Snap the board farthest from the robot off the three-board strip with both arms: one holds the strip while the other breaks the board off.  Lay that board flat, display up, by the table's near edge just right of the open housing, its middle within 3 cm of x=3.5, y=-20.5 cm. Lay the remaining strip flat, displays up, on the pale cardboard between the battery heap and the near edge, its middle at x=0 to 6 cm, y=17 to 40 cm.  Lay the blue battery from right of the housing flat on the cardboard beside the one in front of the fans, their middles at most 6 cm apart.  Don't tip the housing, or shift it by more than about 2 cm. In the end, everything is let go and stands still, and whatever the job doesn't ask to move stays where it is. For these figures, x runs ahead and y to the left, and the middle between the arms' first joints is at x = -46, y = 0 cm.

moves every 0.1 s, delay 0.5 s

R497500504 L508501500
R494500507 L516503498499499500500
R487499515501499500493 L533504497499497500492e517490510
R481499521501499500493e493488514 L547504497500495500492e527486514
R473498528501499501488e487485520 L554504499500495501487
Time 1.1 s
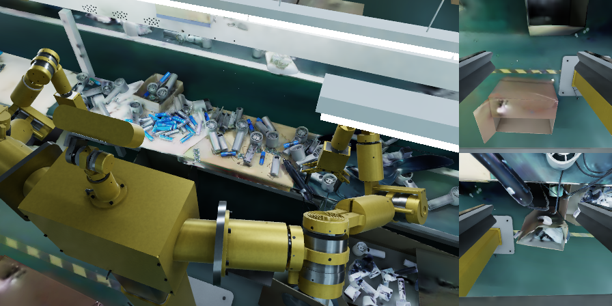C552 R581762414498600500596502473092e605709369 L354759472501600500595499468092e310712459

R472497533501498500492 L562505498499495500492
R467497536501498500488 L565505496499495500488
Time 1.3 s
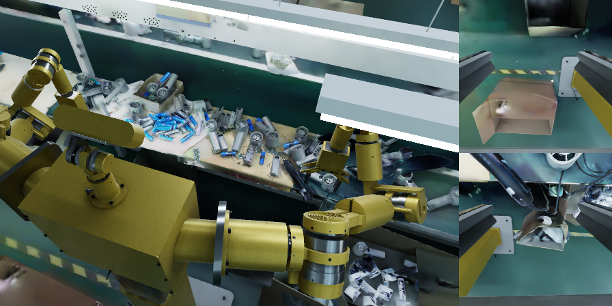C552 R580762415499600499596501473092e603710370 L357759472501600500595499470092e312711460

R464498536501498500492 L565505495500496500493e552489506
R463498537501498501488 L566505495500496500489e551487503
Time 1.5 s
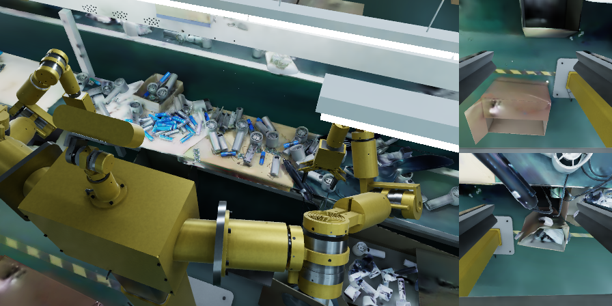C552 R576763419499600500597501474086e601708373 L367760472501600500597499475084e318709463

R464497537501498501492e469484524 L563505498500495501493
R464497536501498501488e468482523 L565505496499494500488
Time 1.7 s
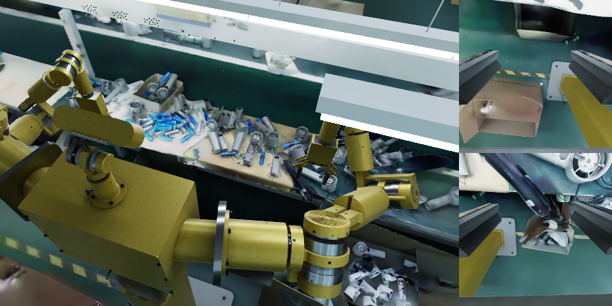C552 R572763424499600500597501474080e598706376 L376760472501600500598499479079e325708465

R465497536501498500492 L565505494499494500493
R464498536501499500488 L564505494500495501489
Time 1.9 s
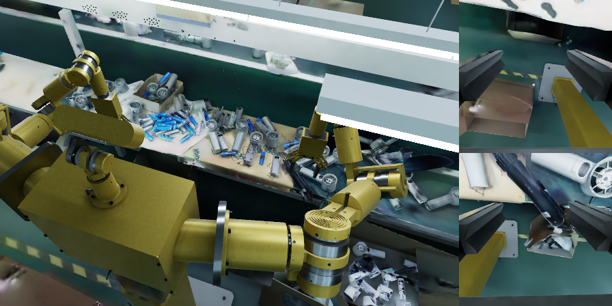C552 R566763432500600500597500476073e591705382 L390761472502600500599498484072e336707466

R463499535501499501492 L564505494500495500493
R464504533501498501490 L564506495500495500489
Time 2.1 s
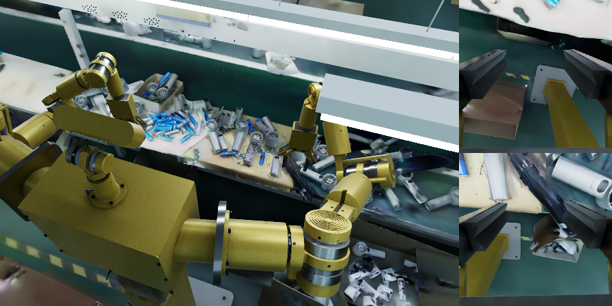C552 R559763440500600501597500477065e584702388 L404762472502600500599498488065e347704467

R466510532501498501494 L563508494500494501493
R474518520 L554517494500496501493
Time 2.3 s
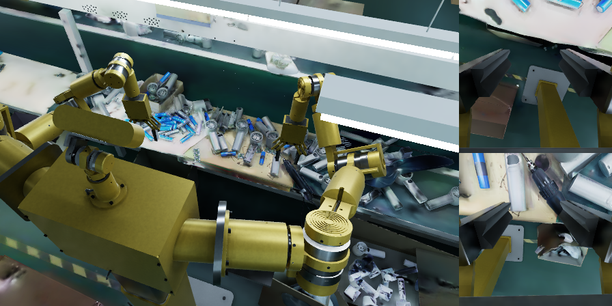C552 R550763449500600502598500479055e575697394 L421763472503600500600497495056e361701465

R483522511 L544526493500498501500
R491519505 L526524493
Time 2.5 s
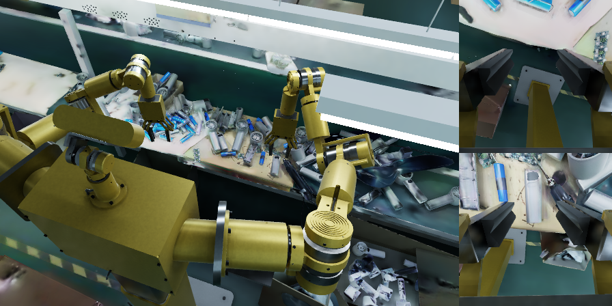C552 R543763457501600502598500480048e567693398 L435764472503600500600497500050e372697461

R494512501 L512518493
R497505501 L504511495
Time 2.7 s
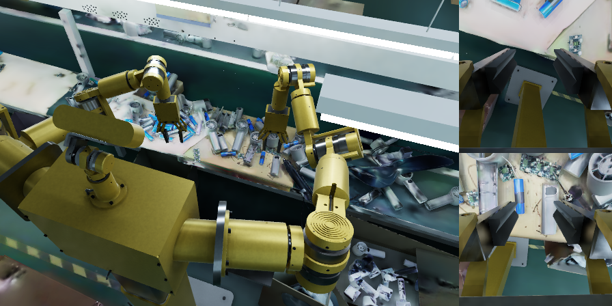C552 R539765463501600503598500482044e561690400 L445765472503600500600497504045e380694458

L500504496
L500502496
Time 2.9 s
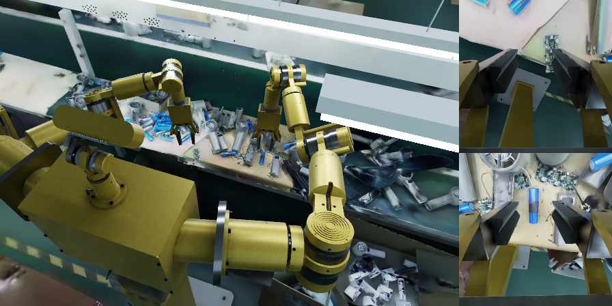C552 R533770467501600504598500483042e554688401 L458771472503600501600497508041e392689450

L500503497
L499503497
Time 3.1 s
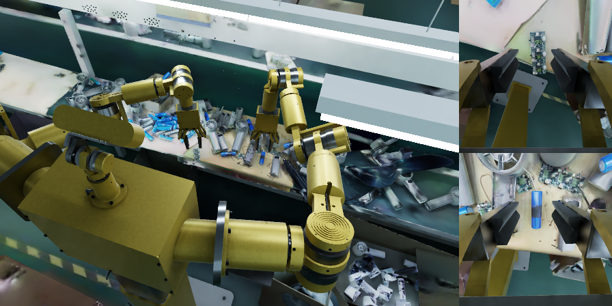C552 R533772468501600504598500482042e553688401 L461774472503600501600497508041e396689446

L499502497
L500502498
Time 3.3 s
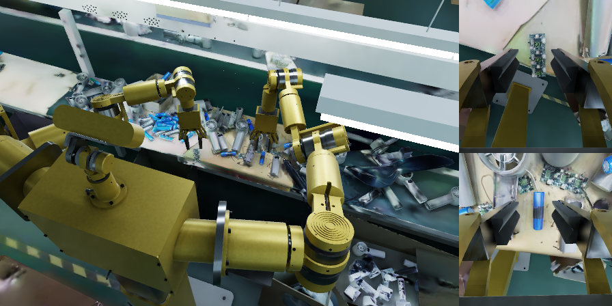C552 R532772468501600504598500483042e553688401 L461775472503600501600497508041e397688445

hold
hold
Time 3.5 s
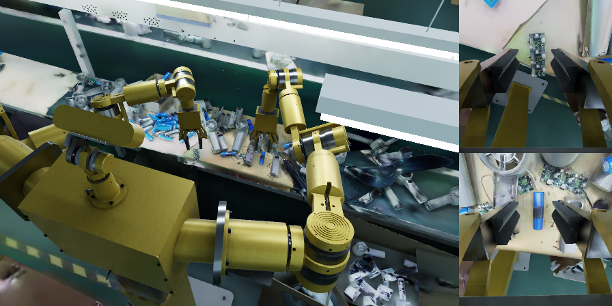C552 R532772468501600504598500483042e553688401 L461775472503600501600497508041e397688445

hold
hold
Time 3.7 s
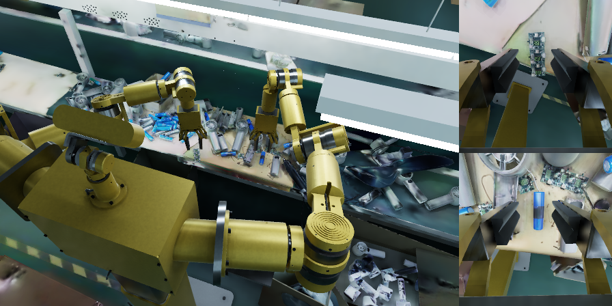C552 R532772468500600504598500482042e553688401 L462775471503600501600497508041e397689445

R500501500499501500500 L502503495500498500500
R501503499 L503507491499497501500
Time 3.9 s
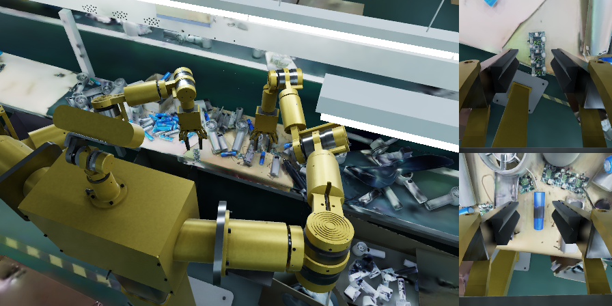C552 R532773468500600504598500482042e553688401 L461775471502600501600497508041e398689445

R501505497499501499491 L504515488499497501500
R503507497498502499491 L506521487500496501500
R502510497497502500491 L503518492
R502513497498502500500 L500512496
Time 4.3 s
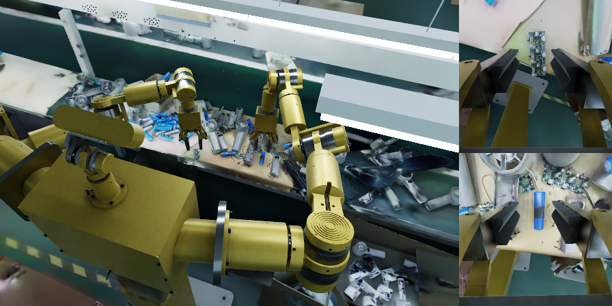C552 R532773467500600503598500482042e553688401 L461775471502600501600498508041e398689444

R500509499 L500507499
R501506501 L500504500e500495501
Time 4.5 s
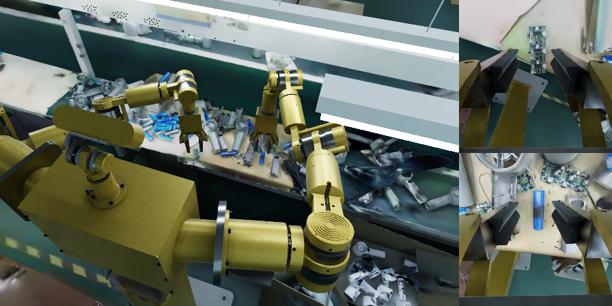C552 R532774467500600503598500481040e552688401 L462778469502600500599498511041e399690443

R501504499 Le500494502
L498499504
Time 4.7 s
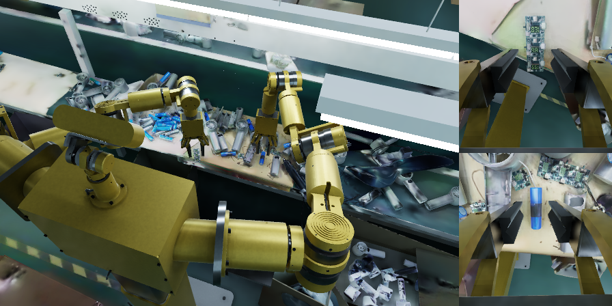C552 R533776466501600500598499480032e551688401 L463782466501600500599499513041e400691441

R500500500 L500500500500500500500
L500500500
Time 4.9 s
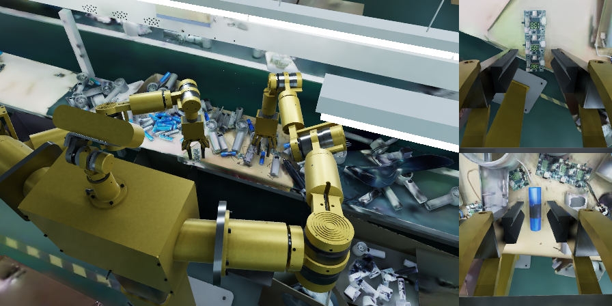C552 R533778466501600500598499479030e551687401 L463784466501600500599499513041e401692440

hold
hold
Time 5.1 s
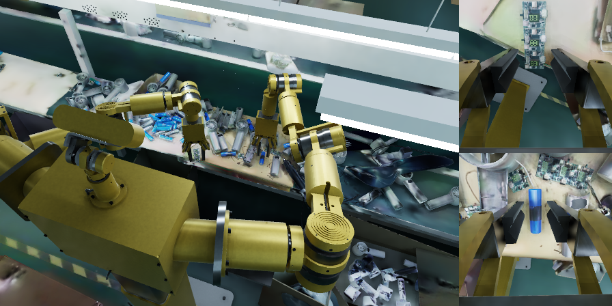C552 R533779467501600500598499479030e550687401 L464785465501600499599499513041e401692440

hold
hold
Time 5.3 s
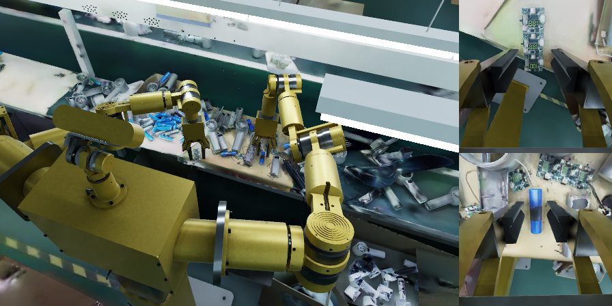C552 R533779467501600500598499479030e550688401 L464784465501600500599499513041e401692440

hold
hold
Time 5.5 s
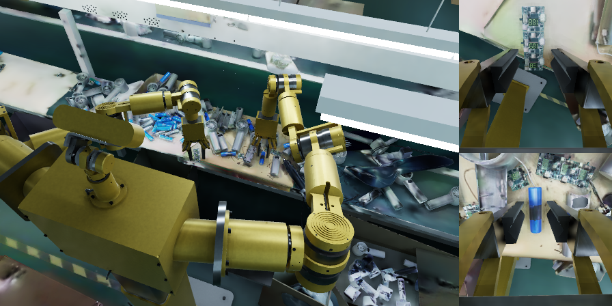C552 R533779466501600500598499479030e550688401 L464785465501600499599499513041e401692440

R500505501 L499501502501500500485
R500509502 L498501503501500500485
R499509501 L499501502500500500487
R499509500 L500501502500500500495e502495499
R499505500500500500482 L500501501500500500493
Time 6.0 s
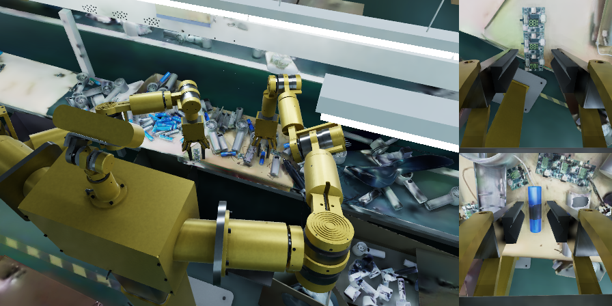C552 R533780466501600500598499479030e550688401 L464785465501600499599499513041e400692440

R500501499500500500482 L499500502500499501494
R500500500500500500491 L499500500500499501504
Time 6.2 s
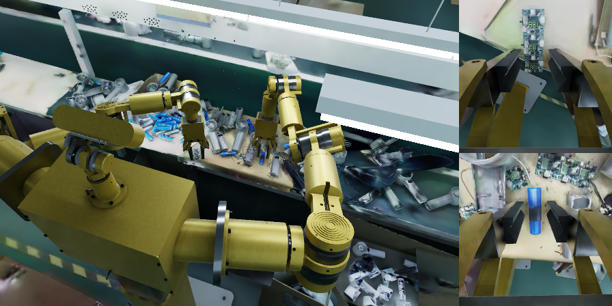C552 R534782466501600500598499478030e550687401 L464785466502600500599498513025e400692440

R500500500500500500495 Le498501502
R499500500500500500495
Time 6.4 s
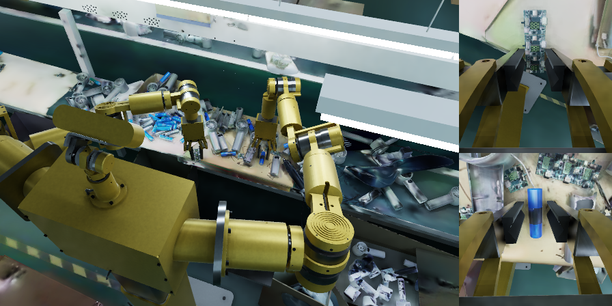C552 R533783467501600500598499478030e549687401 L464785466502600500599499513024e400692441

R501501500500500500495
R500495499500500500505 L499496500500500500490
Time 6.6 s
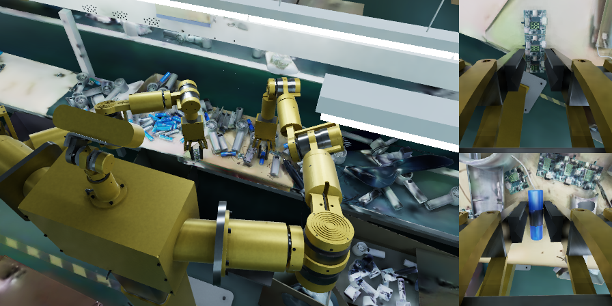C552 R533783467501600500598499478020e549687401 L464785466501600500599499513024e400691440

R500489500 L499491500
R500481499 L498483502
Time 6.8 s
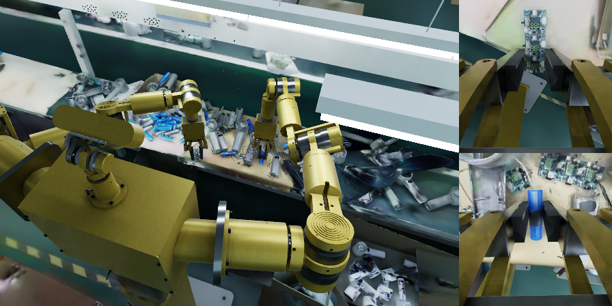C552 R533783467501600500598499478018e549688401 L464785466501600500599499513024e401691440

R499473498 L497476502
R500478499 L498480503
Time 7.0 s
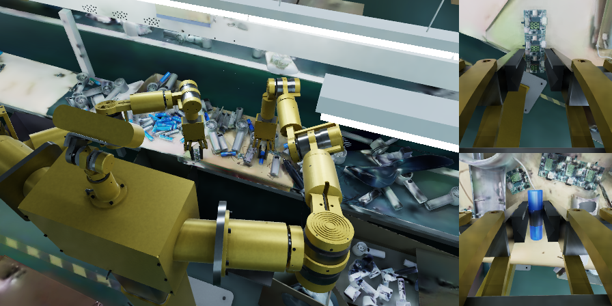C552 R533784467501600500598499478018e549688401 L464785466501600500599499513024e401690440

R500485500 L499487503
R500494500 L499493501e496494507
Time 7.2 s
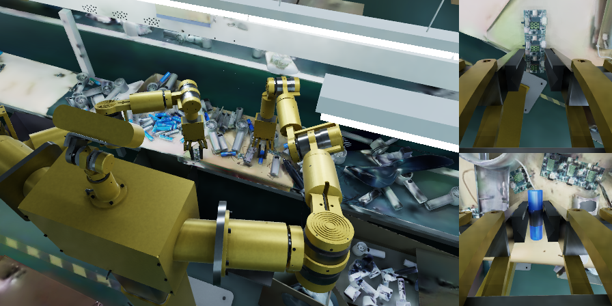C552 R532782467501600500598499479018e549688401 L463784466501600500599499514024e400690441

L500498501e497496505
L499499503
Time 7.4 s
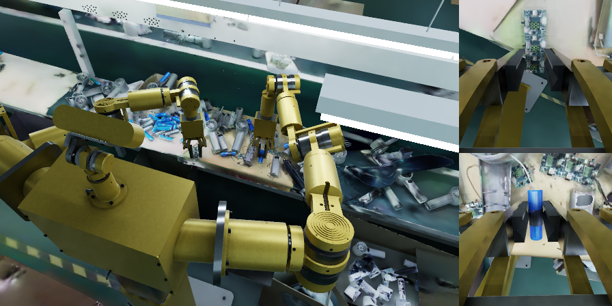C552 R532777465501600499598499479018e550687401 L462779466500600500599500514024e399689443

hold
hold
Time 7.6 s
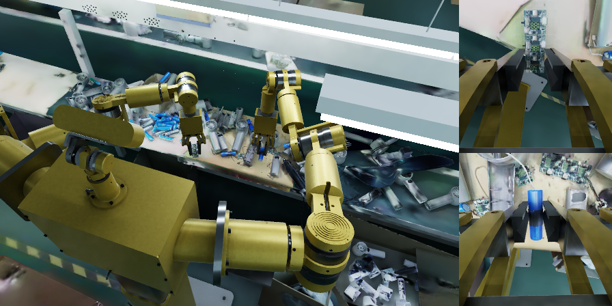C552 R532774465501600500598499479018e551687402 L462776467501600500599499514024e398687444

hold
R496499499500506501500 L500500501500505500490
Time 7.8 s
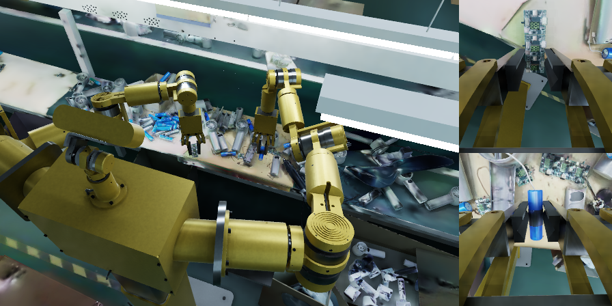C552 R532773465501600500598499479018e551687402 L462775466501600499599500514024e398686445

R491499499500512501500 L500499502501509499490
R481500497500523500500 L499497503502518499490
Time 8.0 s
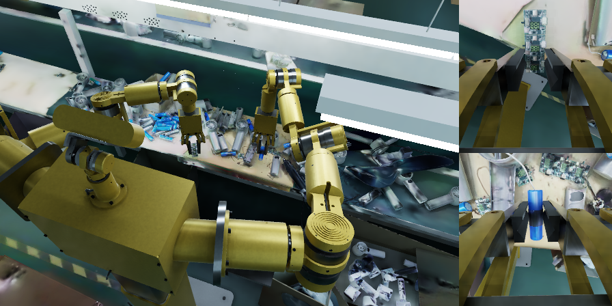C552 R532773465501600500598499479018e551687402 L462775466501600499599500514024e398686445

R472500495501534500500 L497496504503527499490
R465500493501539501500 L497495505503533499490
R462501493501542501500 L496495506504538499490
R460500493501543501500 L497495507505539499490
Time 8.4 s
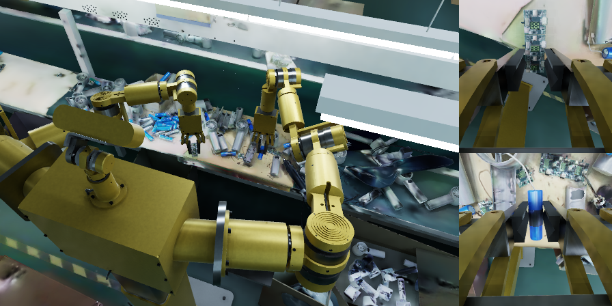C552 R531772466500600501595500469018e550687402 L462775467501600500600499507024e397686446

R459500492500543501500 L498496506504539500490e487495513
R460501492500543501500 L500497505504538500490e489495510
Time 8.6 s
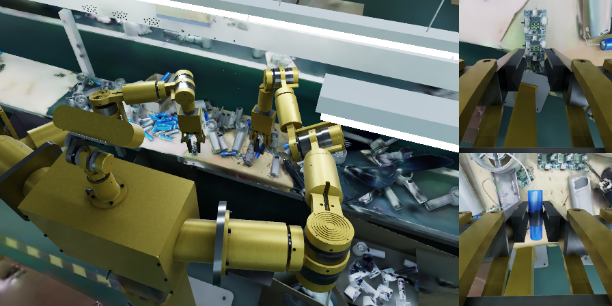C552 R527772465501600501587500450018e549687401 L462774467502600502600498491024e396686447

R459500491501542502500 L502497507505538499490
R466512493501531501500 L503499504505538500490
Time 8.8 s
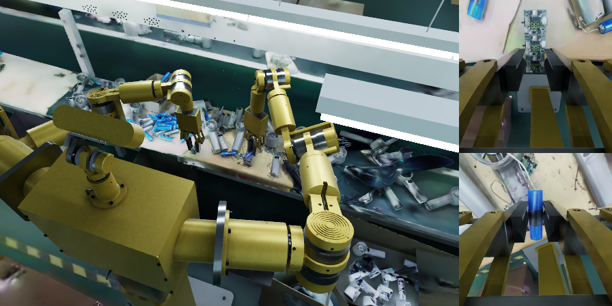C552 R520771464501600502565501424018e545690401 L462773468504600504593498463024e393687450

R472525495500520501500 L504500504505539500490
R483526495499510501500 L504500503504534500490
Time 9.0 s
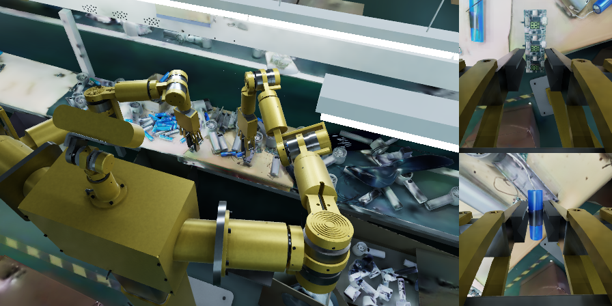C552 R511771462502600503526502403018e538690400 L461772469506600506571500430024e389686453

R492523497 L503500503504528500490
R497515498 L503500502503519500490
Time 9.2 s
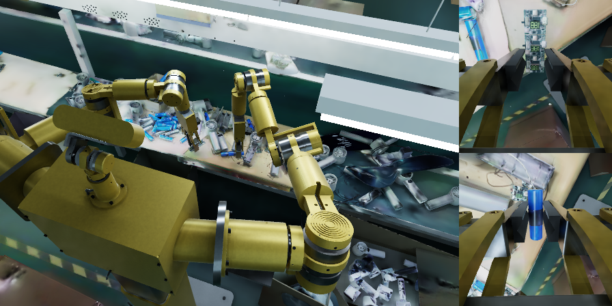C552 R505771461502600503499503400018e533691400 L461771470508599507553502416024e388686455

R498508497 L501500501501511500490
R499504499500500500514 L500500500500506500490
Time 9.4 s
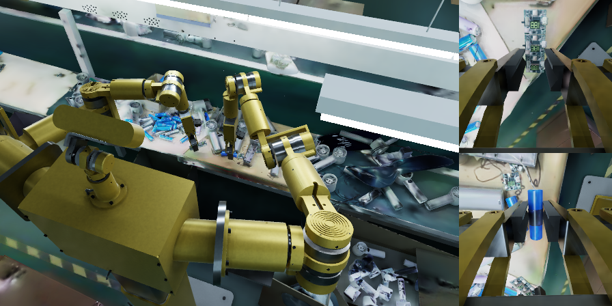C552 R497776460502600504474505403018e528692398 L463771471511599508517506402024e386686456

R500503499500500500509
R500502499500499500505
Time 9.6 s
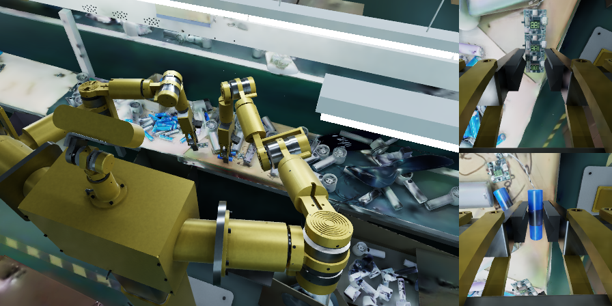C552 R496781460502600504473504404018e526693398 L463771471513599509494510401024e385686457

hold
hold
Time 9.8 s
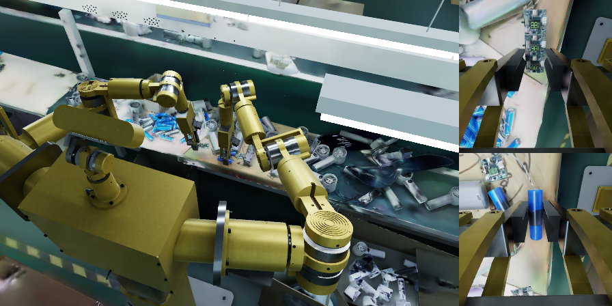C552 R495782460501600504473504404018e526693397 L464771472514599509485511402024e384686457

hold
R500493500
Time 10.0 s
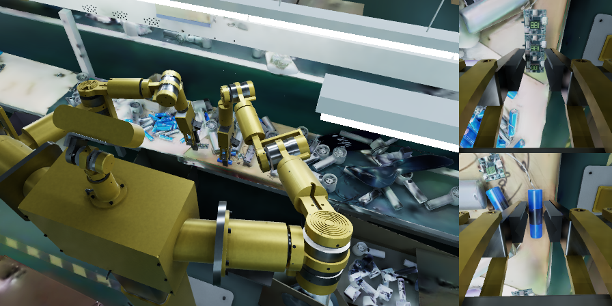C552 R495783460501600504473504404027e526694397 L464771472514599508484511402024e384686458

R500486500
R494471503503496505507
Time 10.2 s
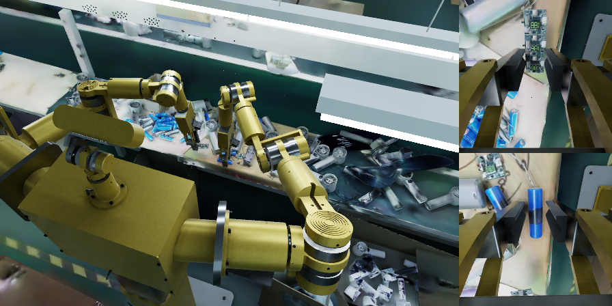C552 R495783460501600504473504404027e526694397 L464771472514599508484511402024e384686458

R489457507507492511507
R482465515509492512512 L508500497
R475475518508492512509 L516500495
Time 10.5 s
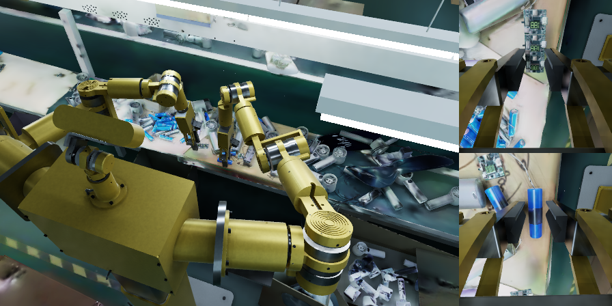C552 R495783459501600503473503404027e526694397 L464771472514599508484511402024e384686458

R479488513504496507505 L519499493
R486500509 L519499492
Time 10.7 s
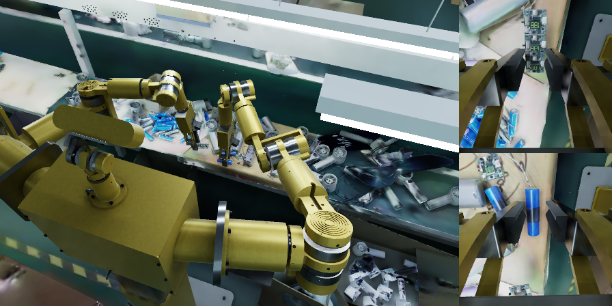C552 R493778459499600504475504403028e527694397 L464771472514599508484511402024e384686458

R493503504 L511499495
R497499501 L503499498
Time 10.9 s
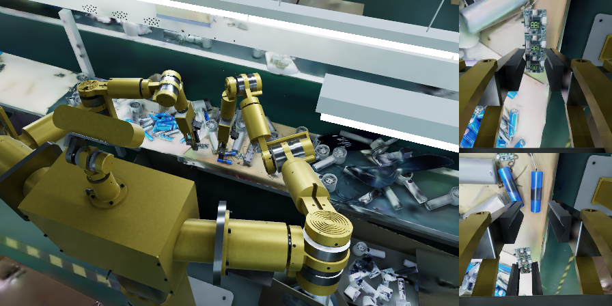C552 R489768462488599511482509402035e531697397 L464771472514599508485511402024e385685457

hold
hold
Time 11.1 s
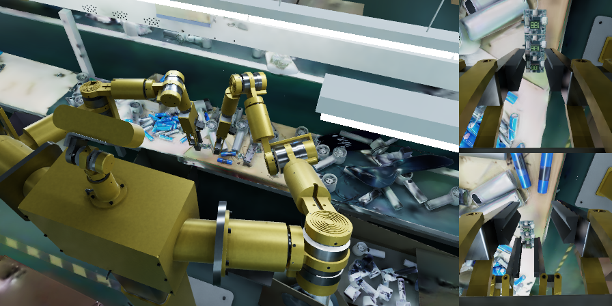C552 R485765464482597513485511402039e532698397 L467771471514599508485510402024e388685455

hold
R498503503
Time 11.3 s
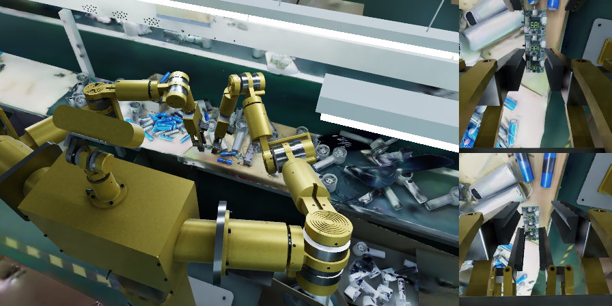C552 R482766466481597513485511402040e531697398 L471771470514599508484510402024e391684452

R497507505500499500500
R497509503
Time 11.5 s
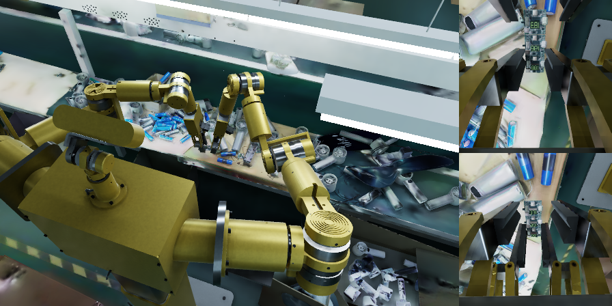C552 R482766466481597513485510402040e530696398 L471771469514599508484510402024e392684452

R497509502
R498505501500499500470
R500502499500499500470
R500501499500500500482
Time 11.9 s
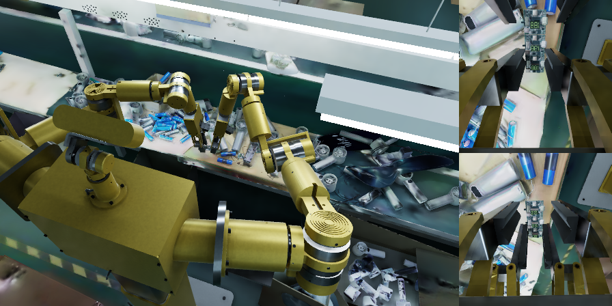C552 R481768467481597513486511402040e529695398 L471771469514599508484510402024e392684452

R500500500500500500487
R500500500500500500487
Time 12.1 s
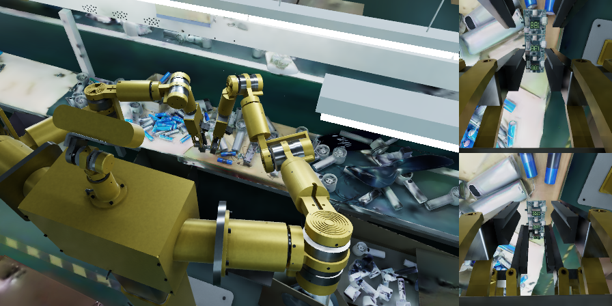C552 R481769468481597513486511402040e529695398 L471771469514599508484510402024e392684452

R500500500500500500487
R500500500501500502490
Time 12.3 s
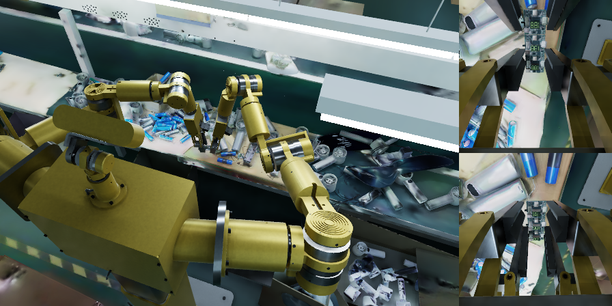C552 R481770468481597513487511401026e529695398 L471771469514599508484511402024e392684452

R500501500501500505490
R501503500501499511490
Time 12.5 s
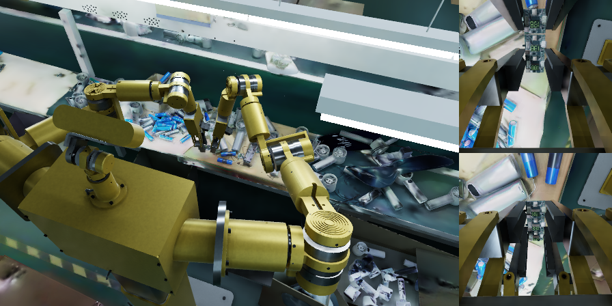C552 R481769468481597513487511401024e529695398 L471771469514599508484511402024e392683452

R500502500502498516490
R502505500503499519490
R502505499503499520490
R503506498502498518490
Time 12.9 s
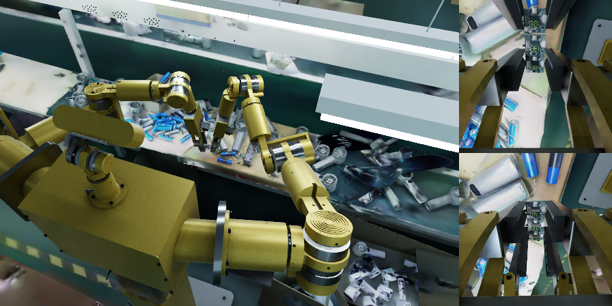C552 R481769468479597514486511402024e531697397 L471770469514599509484511402024e392683452

R503505498502498516490
R509502497501500509490
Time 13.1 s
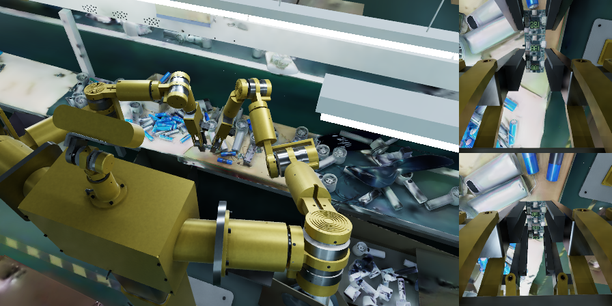C552 R481769468470594515487511402024e535703396 L471770470514599509484511402024e392683452

R515501495499500503490
R510500497
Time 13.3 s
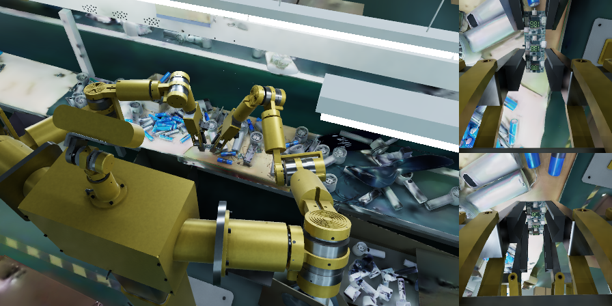C552 R480770469453586517486512402024e542712393 L471771470514599509484511402024e392683452

R504500499
hold
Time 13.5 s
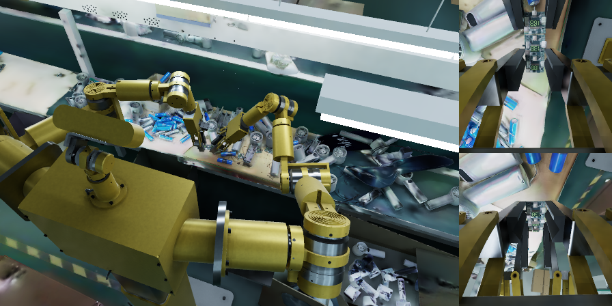C552 R480770469442579517487512402024e546717390 L470771470513599509484511402024e392683452

hold
hold
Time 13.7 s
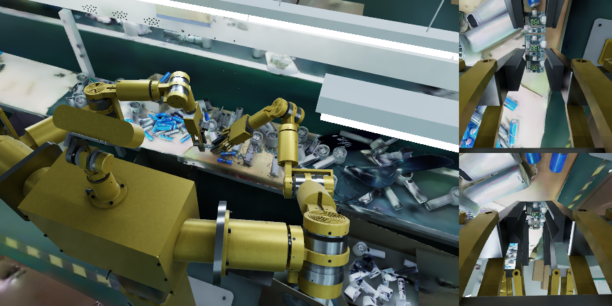C552 R481770468439577517487511402024e548719389 L471771470514599509484511402024e392683452

hold
hold
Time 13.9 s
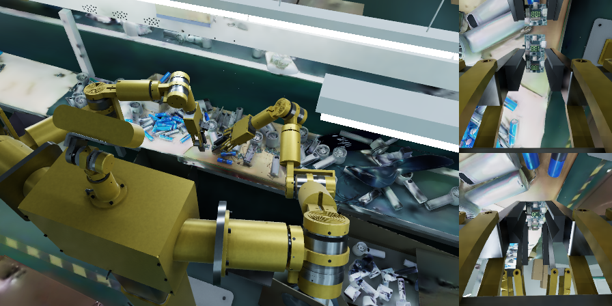C552 R482770468439577517487511402024e549719389 L471771470514599509484511402024e392683452

R507500497500501498490 L495501501
R514501495499501496490 L489501503500501501490
R532502489497501490490 L475502507498503503490
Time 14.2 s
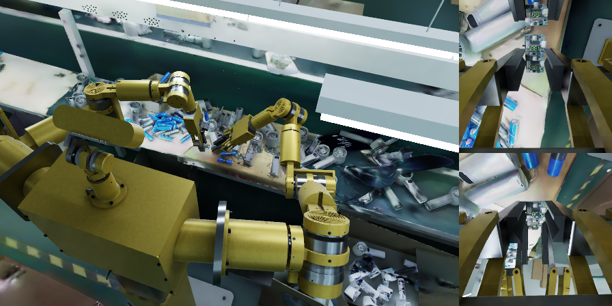C552 R482770468439577517487511402024e549719389 L471771470514599509484511402024e392683452

R546501484495501486490 L464502510497504505490
R555500484495501484490 L454503514497504506490
R560500481494502482490 L448503516497505506490
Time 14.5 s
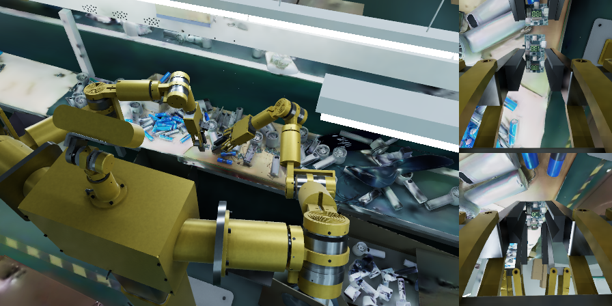C552 R483769467439577517487511402024e549719389 L471771469514599509484511402024e391683452

R560500482494501482490 L448506516497505506490
R559501482495501482490 L451509515497504506490
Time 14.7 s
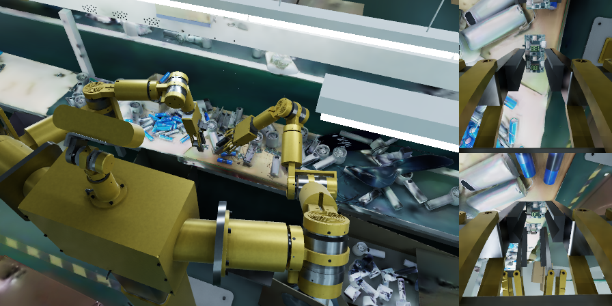C552 R489771464445582515487509401024e551719389 L466771470513599507481510402024e388684455

R544512488497501487490 L467518511498502504490
R528524493498501493490 L481526507
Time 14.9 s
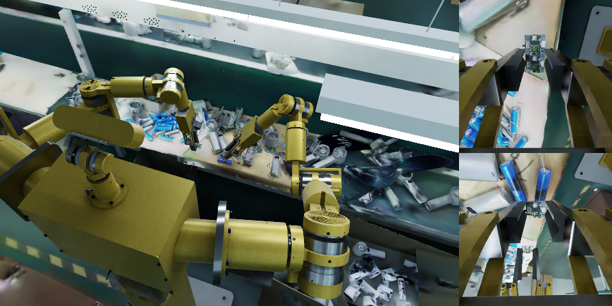C552 R501772459455589511487506401024e555717390 L457772472508600505477506403024e383685458

R514526495498501497490 L489523503
R505524497 L494517500
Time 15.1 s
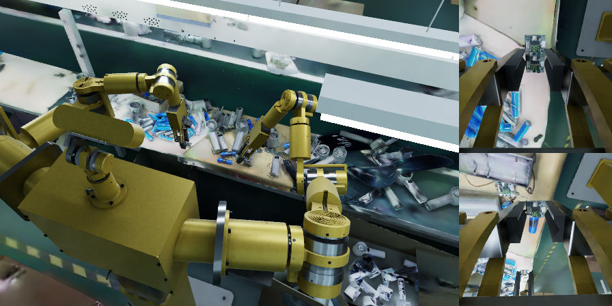C552 R514772455468595506487502401024e559714391 L446773476504600502472503404024e377685462

R501515498 L498510500
R500508498 L499506500
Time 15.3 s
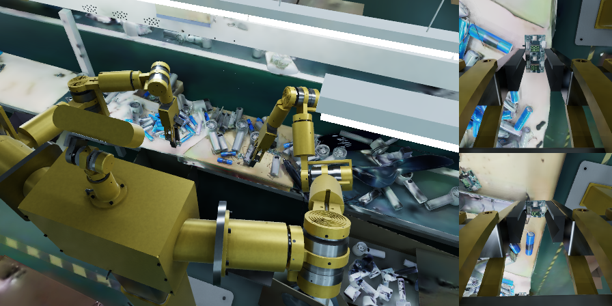C552 R524774452479598505486502401024e561713391 L438776478500600500471500404024e373688464

R500503500500500500514 L499503500500501500514
R500502499500500500510 L499501500500501500509
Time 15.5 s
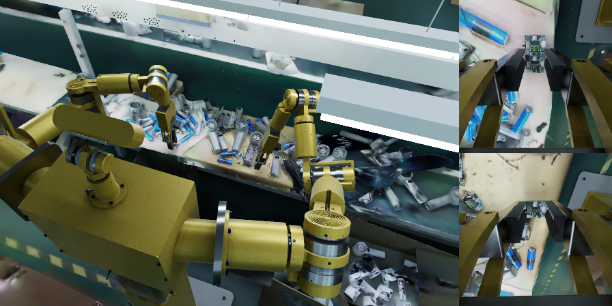C552 R527778452481598504485501401024e562714390 L436780478500600500470500405024e371690464

R500501500500500500507 L500501500500500500505
hold
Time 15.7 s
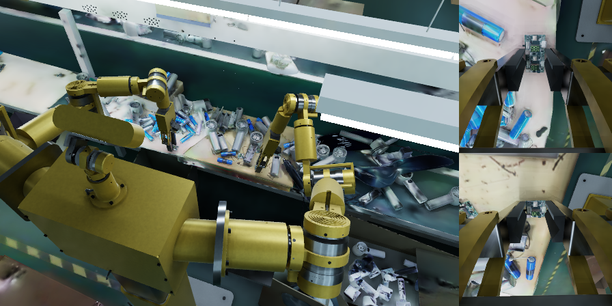C552 R528783451481598503485500401024e563716389 L436783478500600500470500404024e370691464

hold
hold
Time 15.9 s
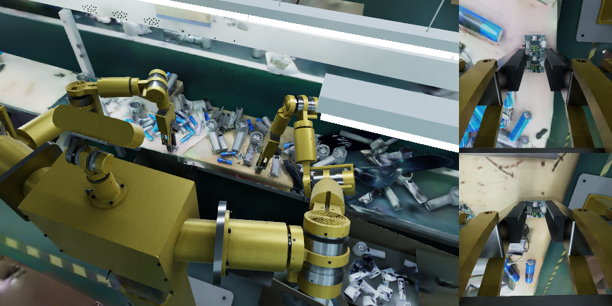C552 R528783451481598503485500401025e563716389 L436784479500600500470500405025e370692464

hold
R501493499 L500493500
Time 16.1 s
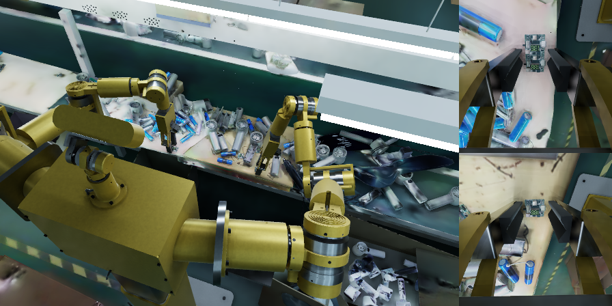C552 R528784451481598503485500401033e563717389 L435784479500600500470500405032e370692464

R502487499 L500486500
R505474497500500500506 L500472498500500500506
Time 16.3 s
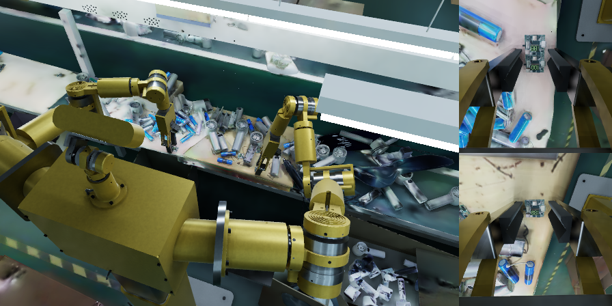C552 R528784451481598503485500401033e563717389 L435784479500600500470500405032e370692464

R507460496501500500506 L500460497500500500506
R505464496501500500521 L501463496501500499521
R503471495501500500518 L500470494501500499518
R502480496501500500516 L499481495500500500516
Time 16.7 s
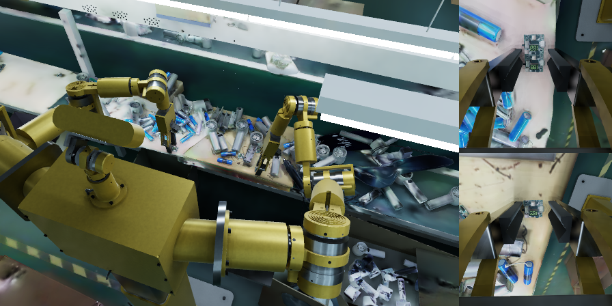C552 R528783450481598503486500401033e563716389 L435783478500600500470500405032e370691464

R502488498501500500507 L500488498500500500507
R501495499 L500494499
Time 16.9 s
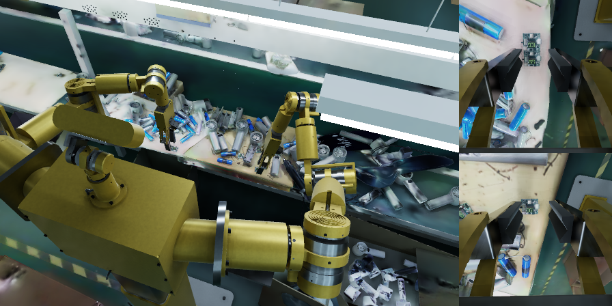C552 R529777448481598502486499401036e564714390 L435776477499600500470499405035e370688465

L501498500
hold
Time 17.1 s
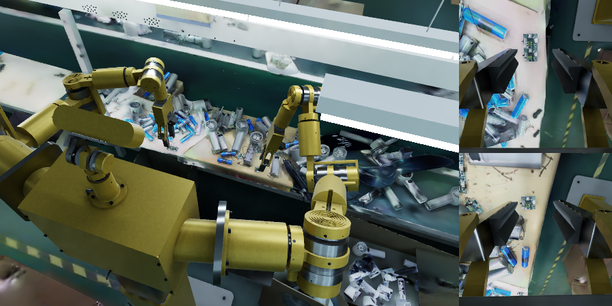C552 R530768447481598502486500401053e565712391 L435768476500600500470500405052e370684466

hold
hold
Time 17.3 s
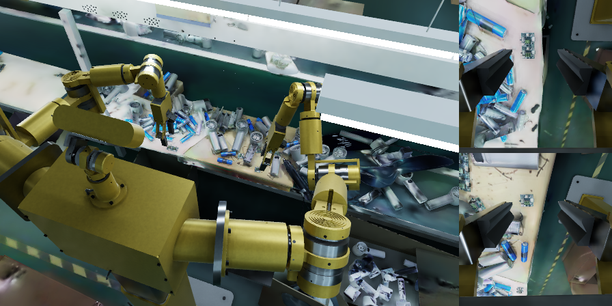C552 R530766446481598503486500401059e565711392 L434765475499600500470500405058e370683466

hold
hold
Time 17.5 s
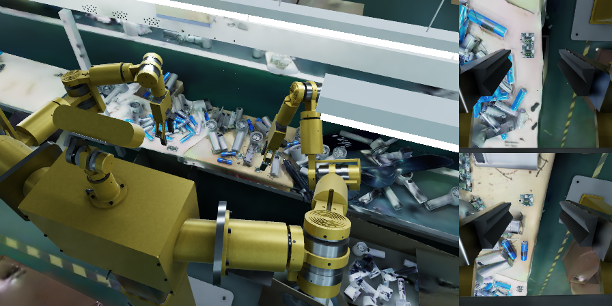C552 R530765446481598503486501401059e566711392 L434765475500600500470500405058e370682466

hold
hold
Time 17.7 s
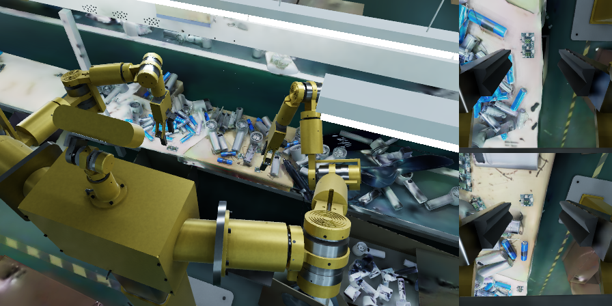C552 R530765446481598503486501401059e566711392 L434765475500600500470500405058e370682466

hold
hold
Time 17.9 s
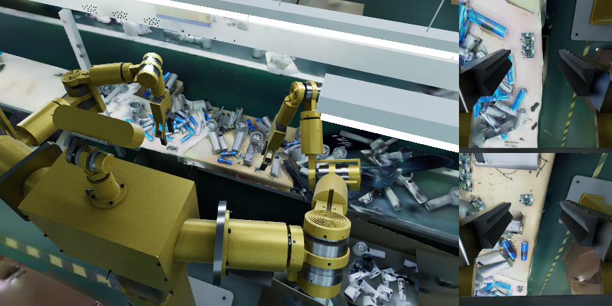C552 R530765446481598503486501401059e566711392 L434765475500600500470500405058e370682466

hold
hold
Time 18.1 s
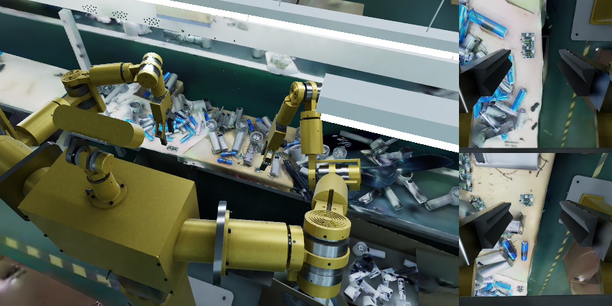C552 R530765446481598503486501401059e566711392 L434765475500600500470500405058e370682466

hold
hold
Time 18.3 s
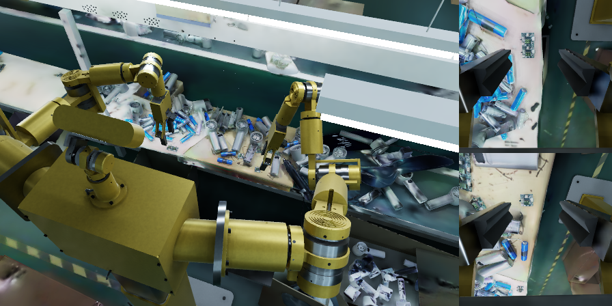C552 R530765446481598503486501401059e566711392 L434765475500600500470500405058e370682466

done
